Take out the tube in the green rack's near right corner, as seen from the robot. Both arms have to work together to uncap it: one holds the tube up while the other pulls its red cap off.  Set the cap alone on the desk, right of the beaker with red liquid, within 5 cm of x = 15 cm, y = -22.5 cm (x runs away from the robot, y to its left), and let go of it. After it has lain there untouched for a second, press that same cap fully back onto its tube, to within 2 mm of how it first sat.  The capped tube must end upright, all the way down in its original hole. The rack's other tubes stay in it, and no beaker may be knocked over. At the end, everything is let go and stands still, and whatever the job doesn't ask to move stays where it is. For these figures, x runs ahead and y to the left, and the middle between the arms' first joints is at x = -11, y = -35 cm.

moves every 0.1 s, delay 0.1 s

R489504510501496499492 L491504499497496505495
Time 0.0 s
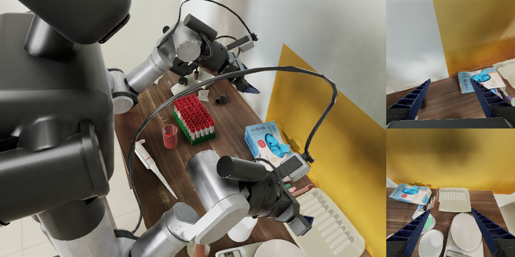C546 R561660348572558537545501411104e464656305 L550660458581557514515503401104e441651437

R478507519503492497492 L482508498494491511494
R482505514503494498495e484498477 L490502497497494507500e505494512
R482506513502494498491e488496470 L491501496497495506493e504492518
R477507520502491497492 L483507497495492511494
R482507515502494499495 L490503497497494507500
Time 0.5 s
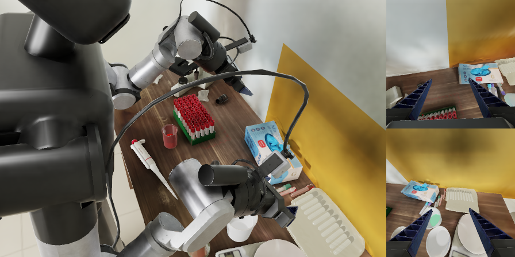C546 R553663355570553548555502417091e456655297 L543664458569570518528498404094e444649440

R483505514502494498491e490494477 L490503497497494507493e506492511
R477506520503491497491e487491471 L482508497494491511493e509490515
R481507514501493499495 L489503499497495507500
R482506514502494499491 L489504497497495507494
R477506521503491497492 L482508497494491511494
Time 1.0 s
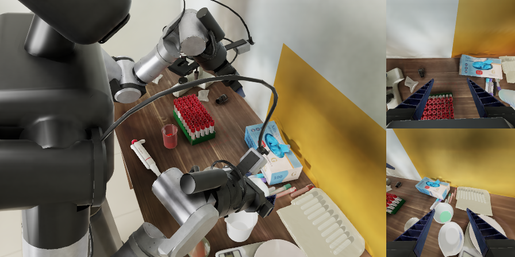C546 R543666363566549558565503424078e449653289 L536667456555581520540496409085e448645444

R482507514502494499500e493493484 L490504497496494507500e506490512
R482508513502495499491e495493483 L490504498496494507493e498471548
R477508519503491496492 L482508498495492512493
R482508514502494499500 L488505503499495509500
R483508513501495499491 L489505499498495508494
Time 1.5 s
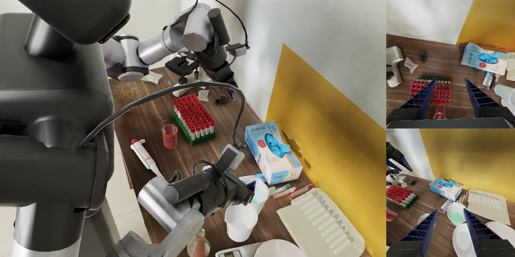C546 R533668372559542569575503434065e444649282 L528670454538591518553495416075e450635457

R477507520503492497491 L483508496495491511494e505470524
R482508513502494499495 L490504501498494507500
R483508513501494499491 L491504500497494507493
R477508519502491497492 L484508495494491511494
R482508513502494499500 L490505499497494508500e505481510
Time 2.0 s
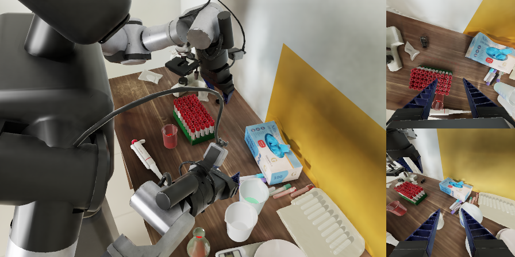C546 R524671380553537577582502443052e442648279 L521673452521597514564497424065e452626464

R482508513502494499491 L488506497498492505494e499490508
R476508520503491497491 L480510493497487505495
R483507514502494499495 L485508494498492503500
R483507513502494499492 L484510491498491501495
R477507519503492497492 L479513487498486501495e489499508
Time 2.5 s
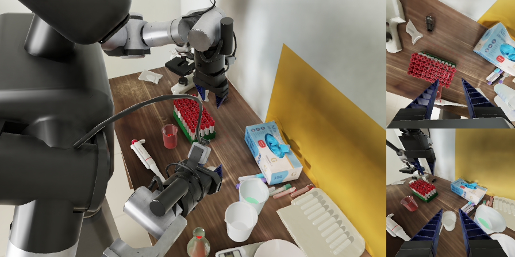C546 R514674388544531584588501453040e443646277 L513677449510599512577500436058e452623467

R482508514501494499495 L483510491499491502500e493492510
R494503505 L487509492499492501500
L487509489498489501500
L485511489498491502500
L492505494499495500500e498490508
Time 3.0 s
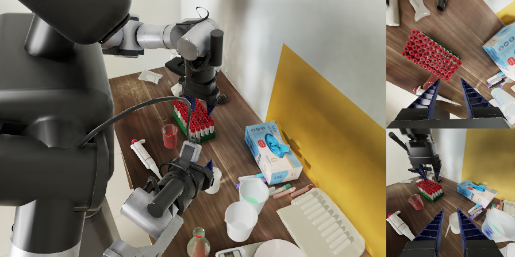C546 R509676392539529587591500459034e445646276 L505682443505599510589500454054e448623469

L493504495500496500492e498485510
L493504496501495500492
L493505493499495501500
L494505495499496501500e500490506
L495504496499497501500e500485508
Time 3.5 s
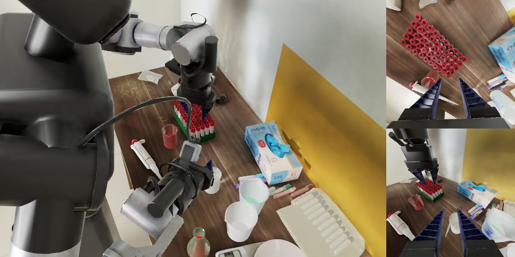C546 R509676392539529587591500459034e445646276 L501685440504600509593500463047e446621471

L497502499500498500500
L496502497500498500500
L495503497500497500500
L495503498500497500500e501487506
L497502498e502486506
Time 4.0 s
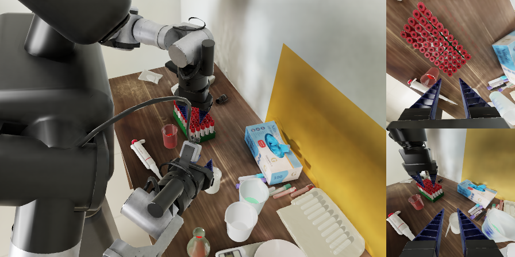C546 R509676392539529587591500459034e445646276 L499687438503600508595500468047e446618472

hold
hold
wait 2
L501508499
L501515499
L498517500
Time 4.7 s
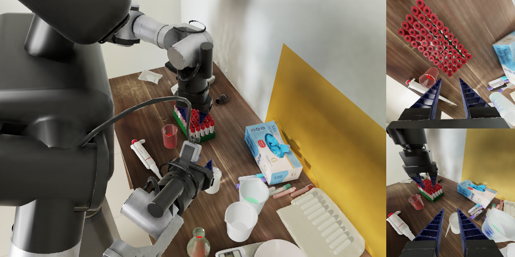C546 R509676392539529587591500459034e445646276 L499689438503600509595500468047e447615474

L498512500500499501500
L498510500e502496501
L499509501e502495502
L500507503
L500507502
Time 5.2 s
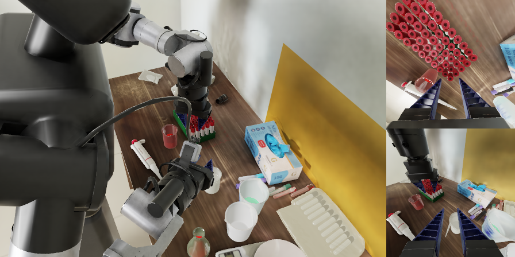C546 R509676392539529587591500459034e445646276 L498694438502600509595500469047e447616473

L500508500
L499509500
L499505501
L499502501
hold
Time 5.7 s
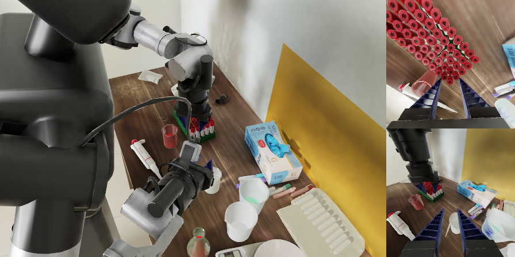C546 R509676392539529587591500459034e445646276 L499697438503600509595500469047e447617473

hold
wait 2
L499501500500500500460
L499501500500500500460
L500500500500500500468
L500500500500500500487
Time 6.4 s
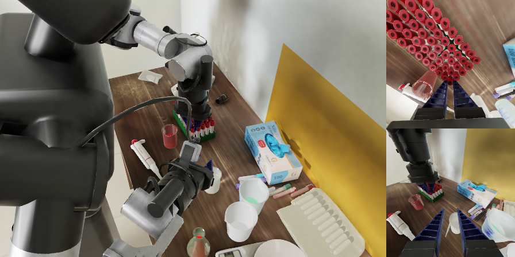C546 R509676392539529587591500459034e445646276 L498697438502600509595500469015e447617473

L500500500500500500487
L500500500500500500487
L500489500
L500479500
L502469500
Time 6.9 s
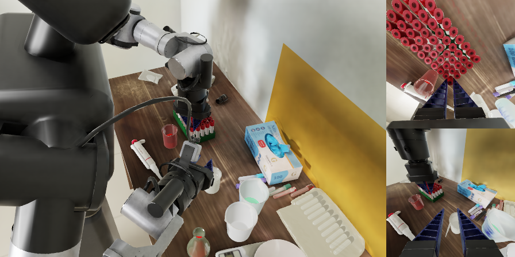C546 R509676392539529587591500459034e445646276 L498696438502600509595501469015e447617473

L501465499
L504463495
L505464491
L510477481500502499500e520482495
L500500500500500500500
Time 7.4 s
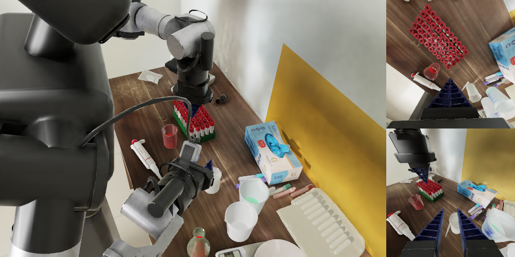C546 R509676392539529587591500459034e445646276 L499678435502600508595501469000e450609474

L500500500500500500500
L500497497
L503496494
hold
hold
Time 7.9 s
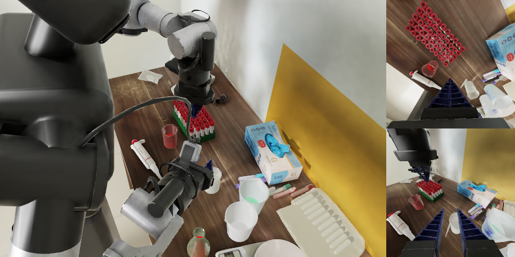C546 R509676392539529587591500459034e445646276 L500677433502600508595500469000e452607474

L499511506501500500540
L497523511502499499540
L494529513502499500535
L495525511502499501515
L497518508
L498515503e499500501
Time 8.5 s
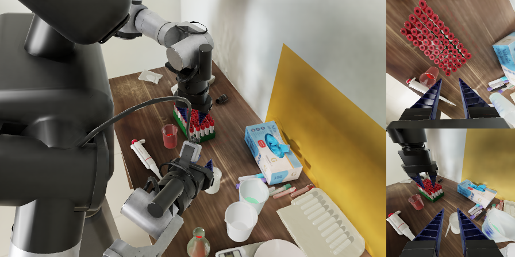C546 R509676392539529587591500459034e445646276 L499688438503599511595500469045e449610475

L499514501e499500500
L499512503
L500507501
L499507500
L500507500
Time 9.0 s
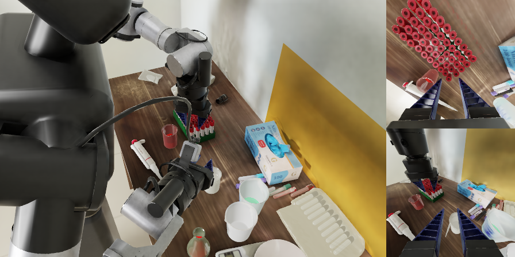C546 R509676392539529587591500459034e445646276 L498693438503599511595501470046e449611474

L499508501
L499508501
L499509500
L499507500
L499503501
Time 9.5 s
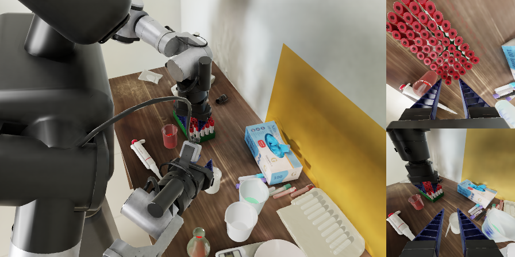C546 R509676392539529587591500459034e445646276 L498697438503599511595501470046e449613474

hold
hold
hold
L500501500500500500483
L500501500500500500483
L500502500500500500479
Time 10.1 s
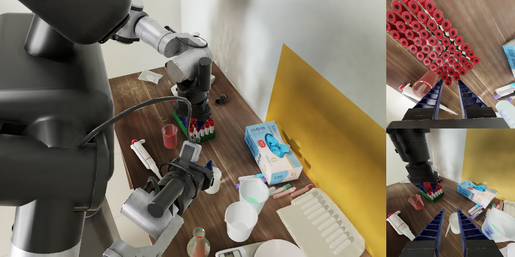C546 R509676392539529587591500459034e445646276 L498697438503599511595501470034e449613474

L500502500500500500488
L500501500500500500477
L500500499500500500482
L500500499500500500487
L500500500500500500487
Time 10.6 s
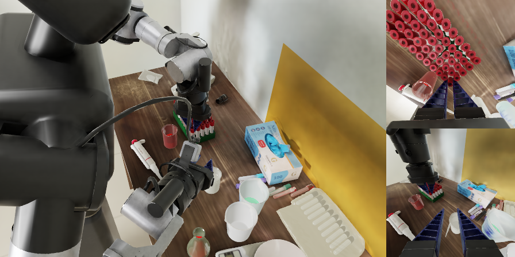C546 R509676392539529587591500459034e445646276 L498697438503599511595501470014e449613474

L500500500500500500487
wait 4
L500490500
L499480499
L502470498
L502467497
L504464495
L504462492
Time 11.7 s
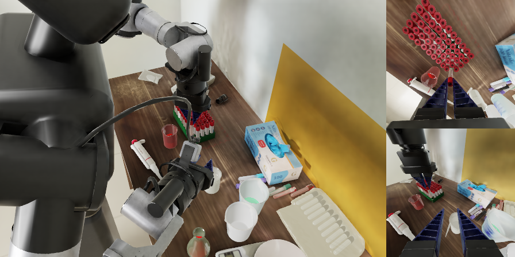C546 R509676392539529587591500459034e445646276 L497687438502599511595502470014e449609475

L510474481499502499490
L515486471499504499490
L511494478499503500490e519492490
L511496480499502500490e519490490
L515497475500502500490
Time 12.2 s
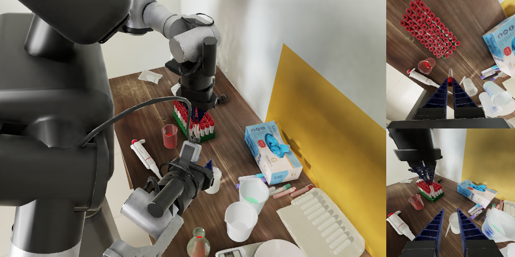C546 R509676392539529587591500459034e445646276 L502676427503600510594501466014e458604471

L513498475
L512497477499502500490
L513497476499503500490e519492484
L512497477499503500490e518489484
L508498489
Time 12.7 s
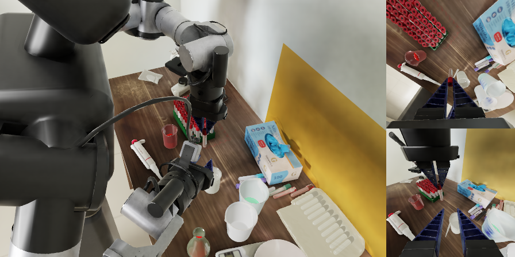C546 R509676392539529587591500459034e445646276 L508675414503600508592501462014e468603463

L506499490
L507499488499501500490
L507498488e509491491
L505498491e508489493
L505498493500501500490
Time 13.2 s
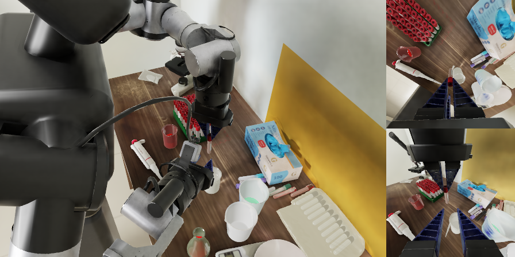C546 R509676392539529587591500459034e445646276 L512675408503600507592500460014e473601458

L504499493
L504498493
L504498493
L504499494500501500490
L502499497e503493497
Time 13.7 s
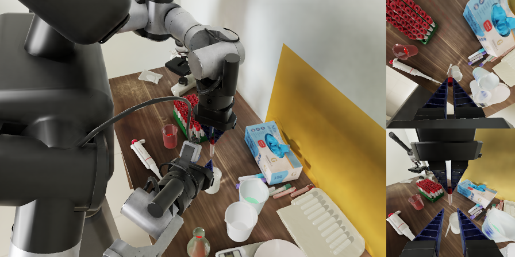C546 R509676392539529587591500459034e445646276 L513675405502600506591500459014e475600455

Le502493499
L501499501
hold
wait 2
R506503512
R511505521
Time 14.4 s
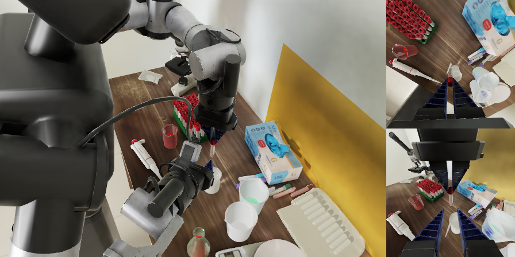C546 R509676392539529587591500459034e445646276 L514675404502600507591501459014e476598455

R509504519
R507504515
R506504514
R506503513
R505503510
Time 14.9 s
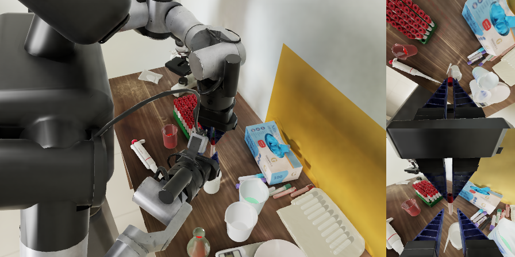C546 R513678401539529587591500459034e449651285 L514675404502600506591500459014e476598455

R503502506
R502502505
R502502505
R502501506
R502501506
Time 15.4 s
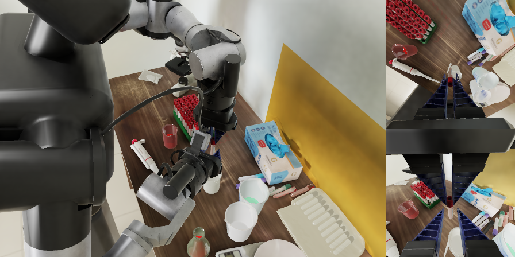C546 R515680405539529587591500459034e451653289 L514675404502600506591500459014e476598455

R502502505
R502502505
R501501504
R500500502500500500466
R500500500500500500466
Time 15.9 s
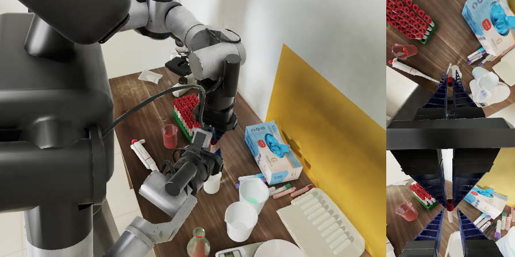C546 R516680407539529587591501459034e451654291 L514675404502600506591500459014e476598455

R500499500500500499481
R500499500500500499490
R500500500500500500490
R500500501500500500490
hold
Re504499497
Re504499497
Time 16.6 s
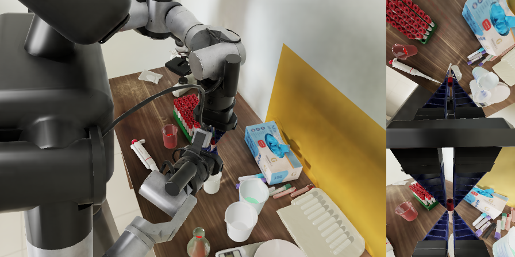C546 R516680407539529587591500459010e451654291 L514675404502600506591500459014e476598455

hold
hold
hold
L500494500
L500488500
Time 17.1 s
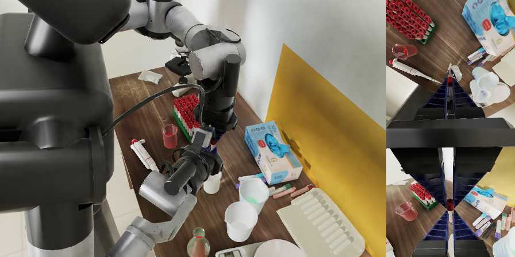C546 R516680407539529587591500459010e452654290 L514674404502600507591501459014e476598455

L501484499
L501485499
L501491500
L501497501e500493501
Le500494500
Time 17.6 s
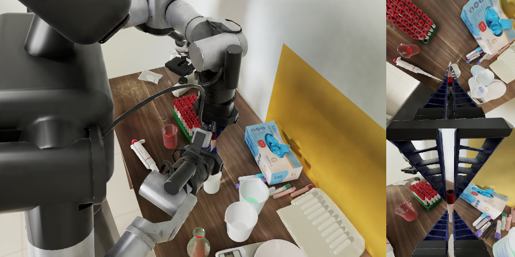C546 R516680407539529587591500459010e452654290 L514669404502600506591500459014e476595455

hold
hold
hold
L486501506
L472502512
L466503513
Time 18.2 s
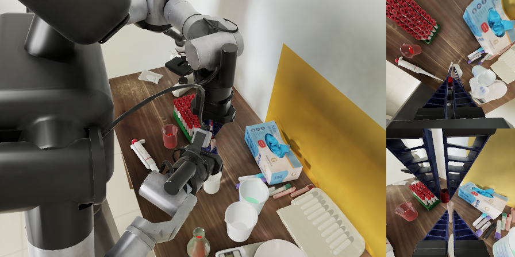C546 R516680407539529587591500459010e452654290 L512669405503600507591500459014e475594456

L480502507
L480504507
L473507511
L470508512
L474516509
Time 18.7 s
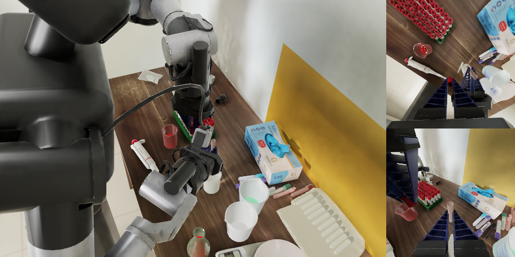C546 R516680407539529587591500459010e452654290 L498670411503600507591500459014e467594466

L477525508
L482520506
L489523503
L494531502
L492532502
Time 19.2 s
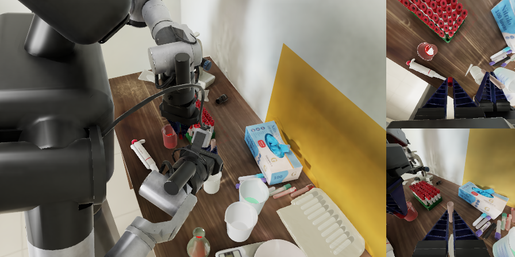C546 R516680407539529587591500459010e452654290 L489682415504600507591499459014e461599470

L496532501
L498535500
L497536500
L497522501
L498519501
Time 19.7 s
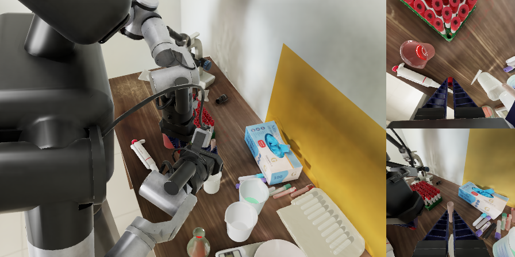C546 R516680407539529587591500459010e452654290 L488698415503600506591500459014e460608469

L500522500
L497523501
L499518501e496515497
L499515501e496513497
L499512500
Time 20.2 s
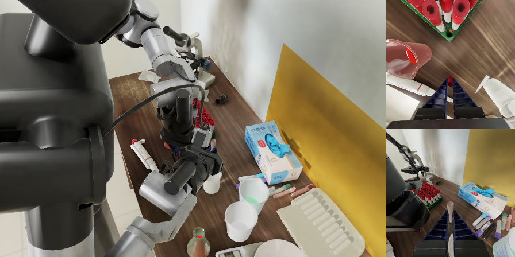C546 R516680407539529587591500459010e452654290 L488707415503600507591500459014e458613467

L500508500
L499507500
L499508500
L499509500
L499508500
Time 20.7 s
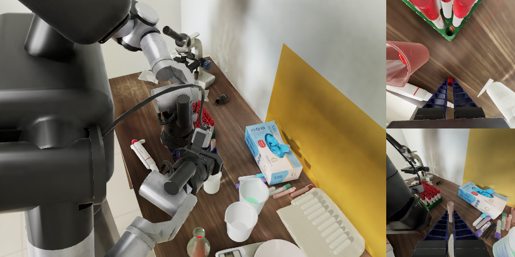C546 R516680407539529587591500459010e452654290 L488711415503600506591500459014e458616466

L499506500
L499504500
L499502500
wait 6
L500500500500500500527
L500500500500500500527
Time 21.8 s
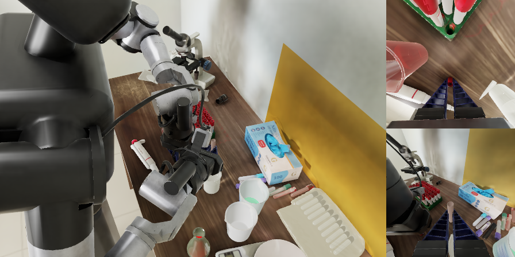C546 R516680407539529587591500459010e452654290 L488713415502600506591500459017e458617466

L500500500500500500521
hold
hold
hold
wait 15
L500500500500500500460
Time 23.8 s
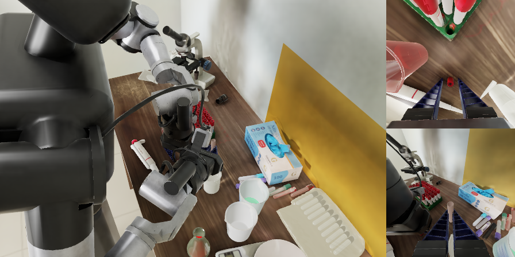C546 R516680407539529587591500459010e452654290 L488713415502600506591500459040e458617466

L500500500500500500460
L500500500500500500475
L500500500500500500487
L500500500500500500487
L500500500500500500487
L500485500
L500470500
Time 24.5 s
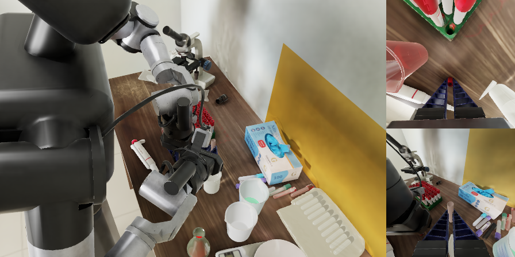C546 R516680407539529587591500459010e452654290 L487712415502600507591501459014e458616466

L504463500
L503477500
L502477500
L500468500
L503462499
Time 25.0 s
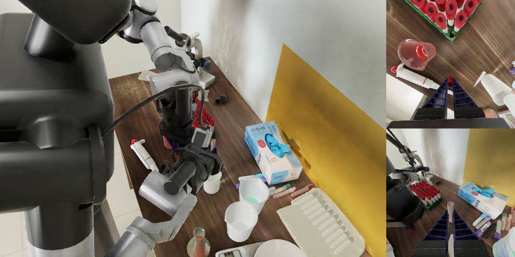C546 R516680407539529587591500459010e452654290 L487700415501600506591501459014e458610469

L502477499e499494503
L503477500e499495502
L500470499
L503463499
Re505499496 L503477500
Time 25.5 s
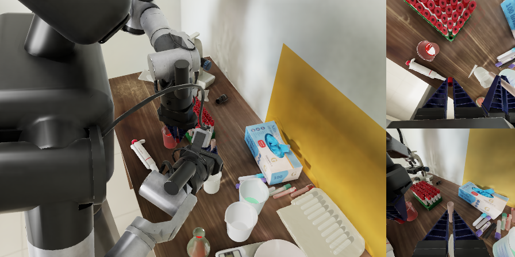C546 R516680407539529587591500459010e452654290 L487685415501600506591501459014e459604471

Re505499496 L508478498
L510471496
L512476497
L518483494
L524483491
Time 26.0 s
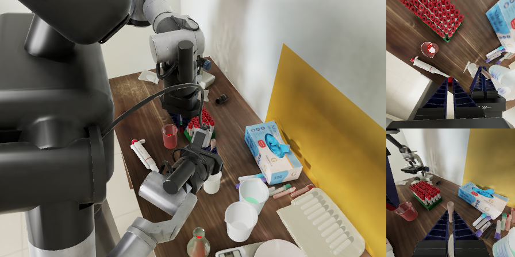C546 R516680407539529587591500459010e454653290 L491671413502600506591501459014e463597469

R500498499 L533488488e521487482
R500497499 L532495488e520489482
R500497500 L526498491
L514499496
R501498500 L511500496
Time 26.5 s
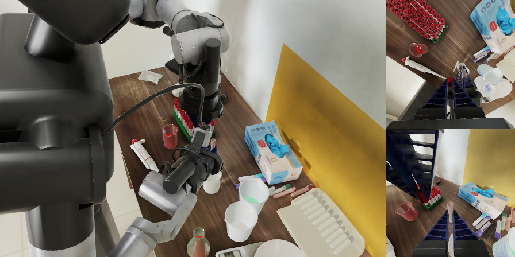C546 R516680407539529587591500459010e454653289 L504667408502600506591500459014e471593462

R501498500 L513500495
R501497500 L513500495
R501498500 L511500497e506492493
R500498500 L509500498e506490494
L508499499
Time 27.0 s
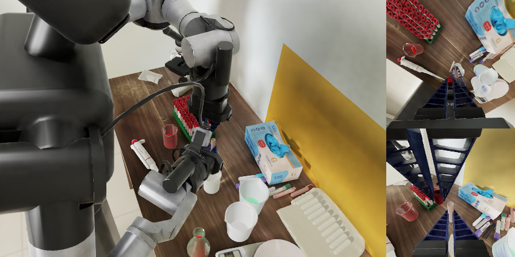C546 R516679407539529587591500459010e454653289 L509668406502600506591501459014e474593458

L506499498
L506499497
R501499500 L506500498
Re504499497 L505500498
L504499499
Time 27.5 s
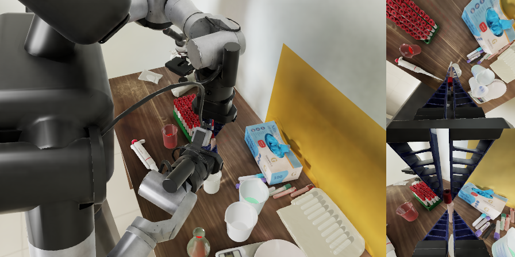C546 R516679407539529587591500459010e454653289 L513668405502600506591500459014e476592456

L502499500
hold
hold
hold
hold
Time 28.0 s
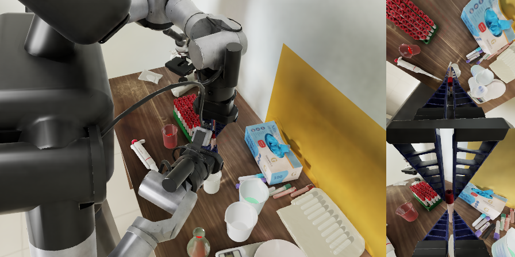C546 R516679407539529587591500459010e455653289 L514668404502600506591500459014e476592455

hold
R500498500
R500497501
R500497501
R500497500
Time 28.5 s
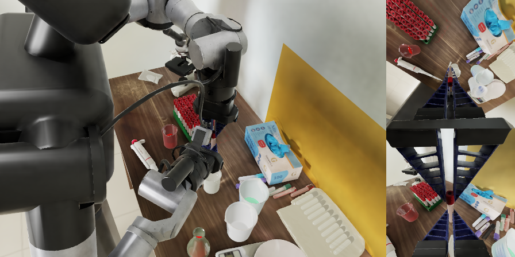C546 R516678407539529587591500459010e455653289 L514668404502600506591500459014e476592455

hold
hold
hold
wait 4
R500499500
R500498501
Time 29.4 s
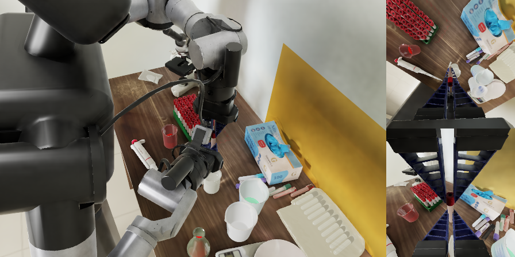C546 R516677407539529587591500459010e455653289 L514668404502600506591500459014e476591455

R500497501
R500497500
R501497500
R501497500
R500498500
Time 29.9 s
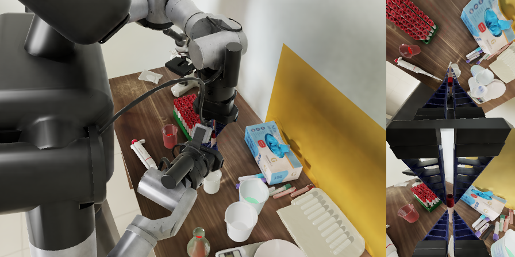C546 R516676407539529587591500459010e455653289 L514668404502600506591500459014e476592455

hold
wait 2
L500502500
L500505500
L500507500
L500507499
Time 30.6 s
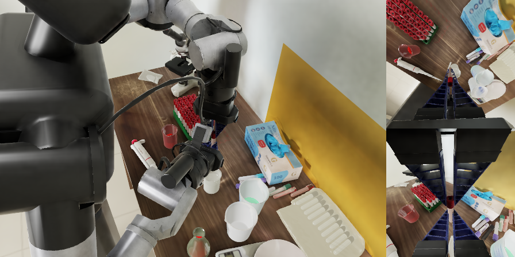C546 R516676407539529587591500459010e455653289 L514668405503600507591500459014e476592455

L500507499
L500508500
L500505500
L500503500
hold
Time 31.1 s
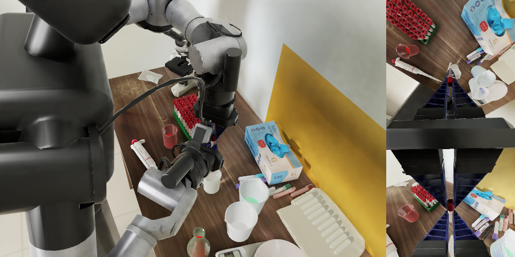C546 R516676407539530587591500459010e455653289 L514671404502600506591500459014e476593455

hold
hold
R500498501
R500498501
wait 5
R500499501501500500524
R500499501501500500524
R500502499499500500517
R499507497
R500505498
R500503499
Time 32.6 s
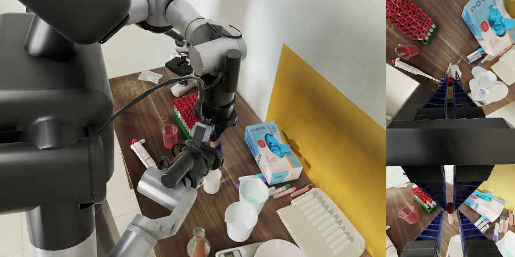C546 R516675408539528588591500459033e455653289 L514672405502600507591501459014e476593455

R500503499
R494498486
R488493473
R488490473
R488488474 L501499503
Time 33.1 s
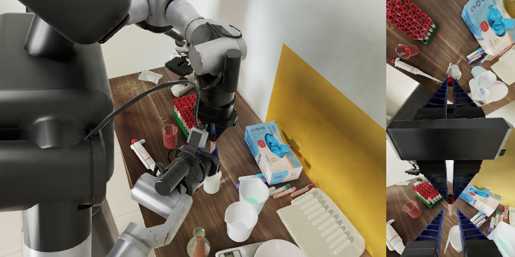C546 R513674401539530587591499459033e452650283 L514671404502600507591501459014e476593455

R487488471 L503499507
R489489473 L503500509
R495494486 L496503518500498500490
R499498497 L488505529500497500490
L484506533501497500490
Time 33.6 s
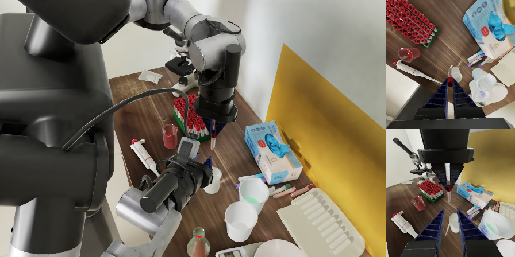C546 R508670390539529587591499459033e447644272 L513672410503600506592500460014e473593459

L482506531501497500490
L485505524
L485505525501497500490
L485505526501497500490
L485505525500497501490
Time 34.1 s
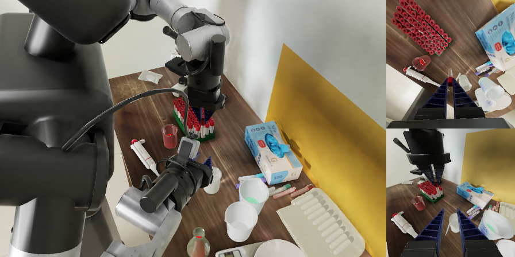C546 R508670390539529587591499459033e447644272 L507674423503600507593500464014e464592469

L491503513
L493502511
L493502512500499500490
L492503513
L494503510501499500490e491504505
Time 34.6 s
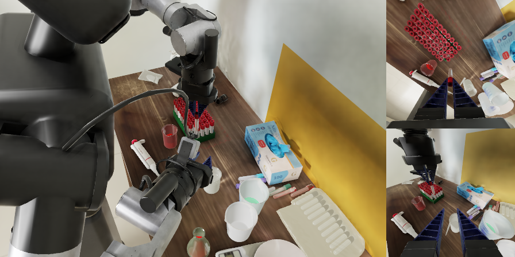C546 R508670390539529587591500459033e447644272 L502675432502600508595500467014e457591474

L495502508e492504504
L495501506
L496501507
L496502506500499500490
L496502506
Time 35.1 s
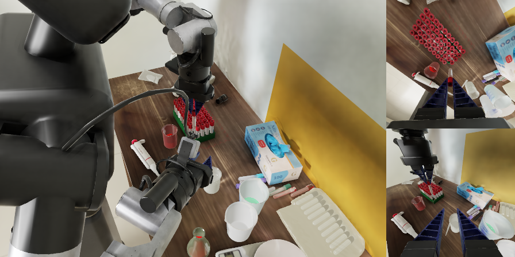C546 R508670390539529587591500459033e447644272 L499676436502600508595501468014e453591476

L497501506
L498501504
L499500501
L499500501
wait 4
L499515501
L500530502
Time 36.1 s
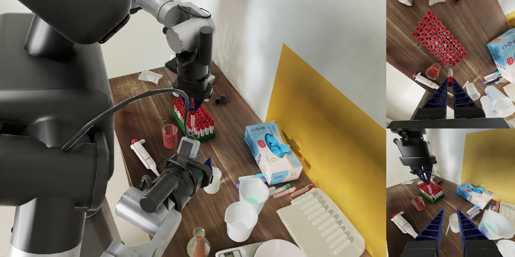C546 R508670390539529587591500459033e447644272 L498676438502600508595501469014e451591477

L498527502
L498522502
L500521501
L498519501
L500515501
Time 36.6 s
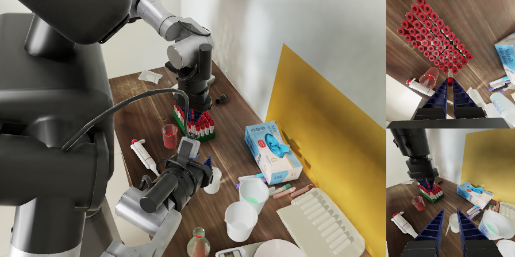C546 R508670390539529587591500459033e447644272 L498689438502600508595500469014e452598476

L500513501
L499511500
L499507500
L500506500
L500507501
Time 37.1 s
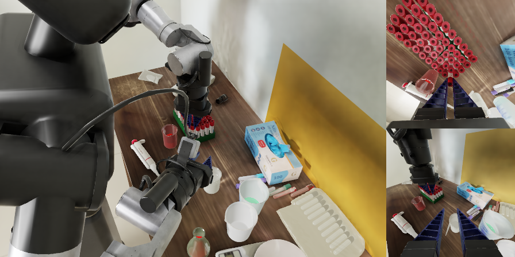C546 R508670390539529587591500459033e447644272 L498694438502600508595500469014e452600476

L500508501
L500508501
L500508500
L499505501e498507499
L499502501
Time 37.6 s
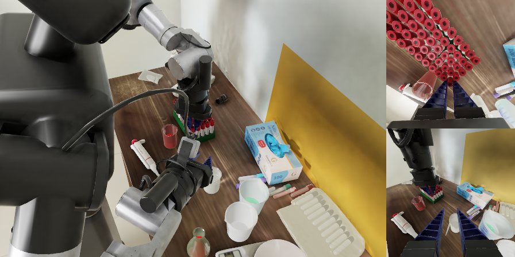C546 R508670390539529587591500459033e447644272 L499697438502600508595500469014e453602475

hold
hold
hold
L500501500500499500531
L500501500500499500531
L500500500500500500524
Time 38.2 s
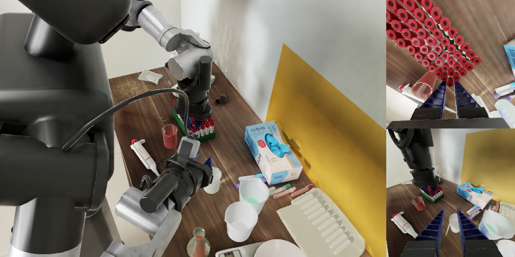C546 R508670390539529587591500459033e447644272 L498698438502600508595500469030e452603475

L500500500500500500506
hold
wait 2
L500487500
L500475500
L503468499
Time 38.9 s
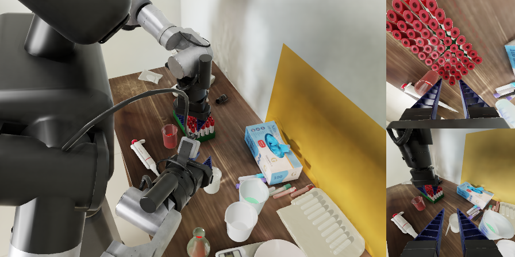C546 R508670390539529587591500459033e447644272 L498695439501600508595501470044e452602475

L502468499
L503481499
L503494499
hold
hold
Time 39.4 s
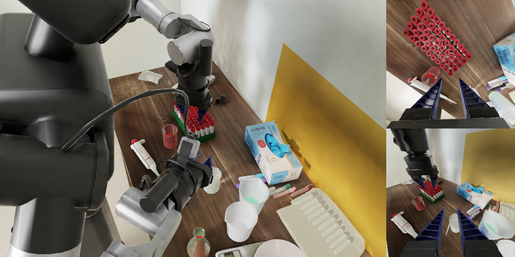C546 R508670390539529587591500459033e447644272 L498685439502600508595501470044e451597477

hold
hold
hold
hold
hold
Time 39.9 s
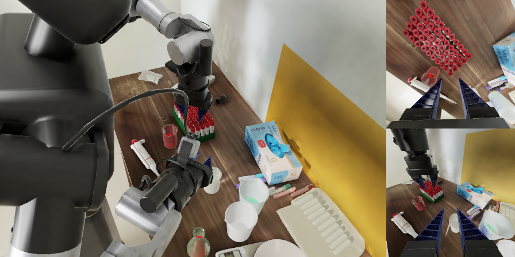C546 R508670390539529587591500459033e447644272 L499685439502600508595500470044e451597477

hold
hold
hold
hold
hold
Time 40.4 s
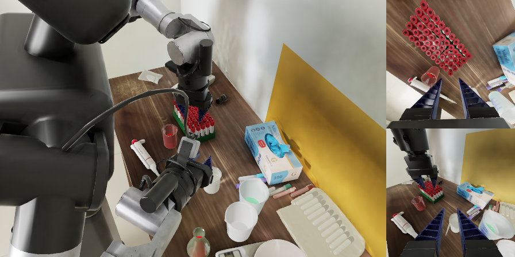C546 R508670390539529587591500459033e447644272 L499685438502600508595500469044e451597477

done
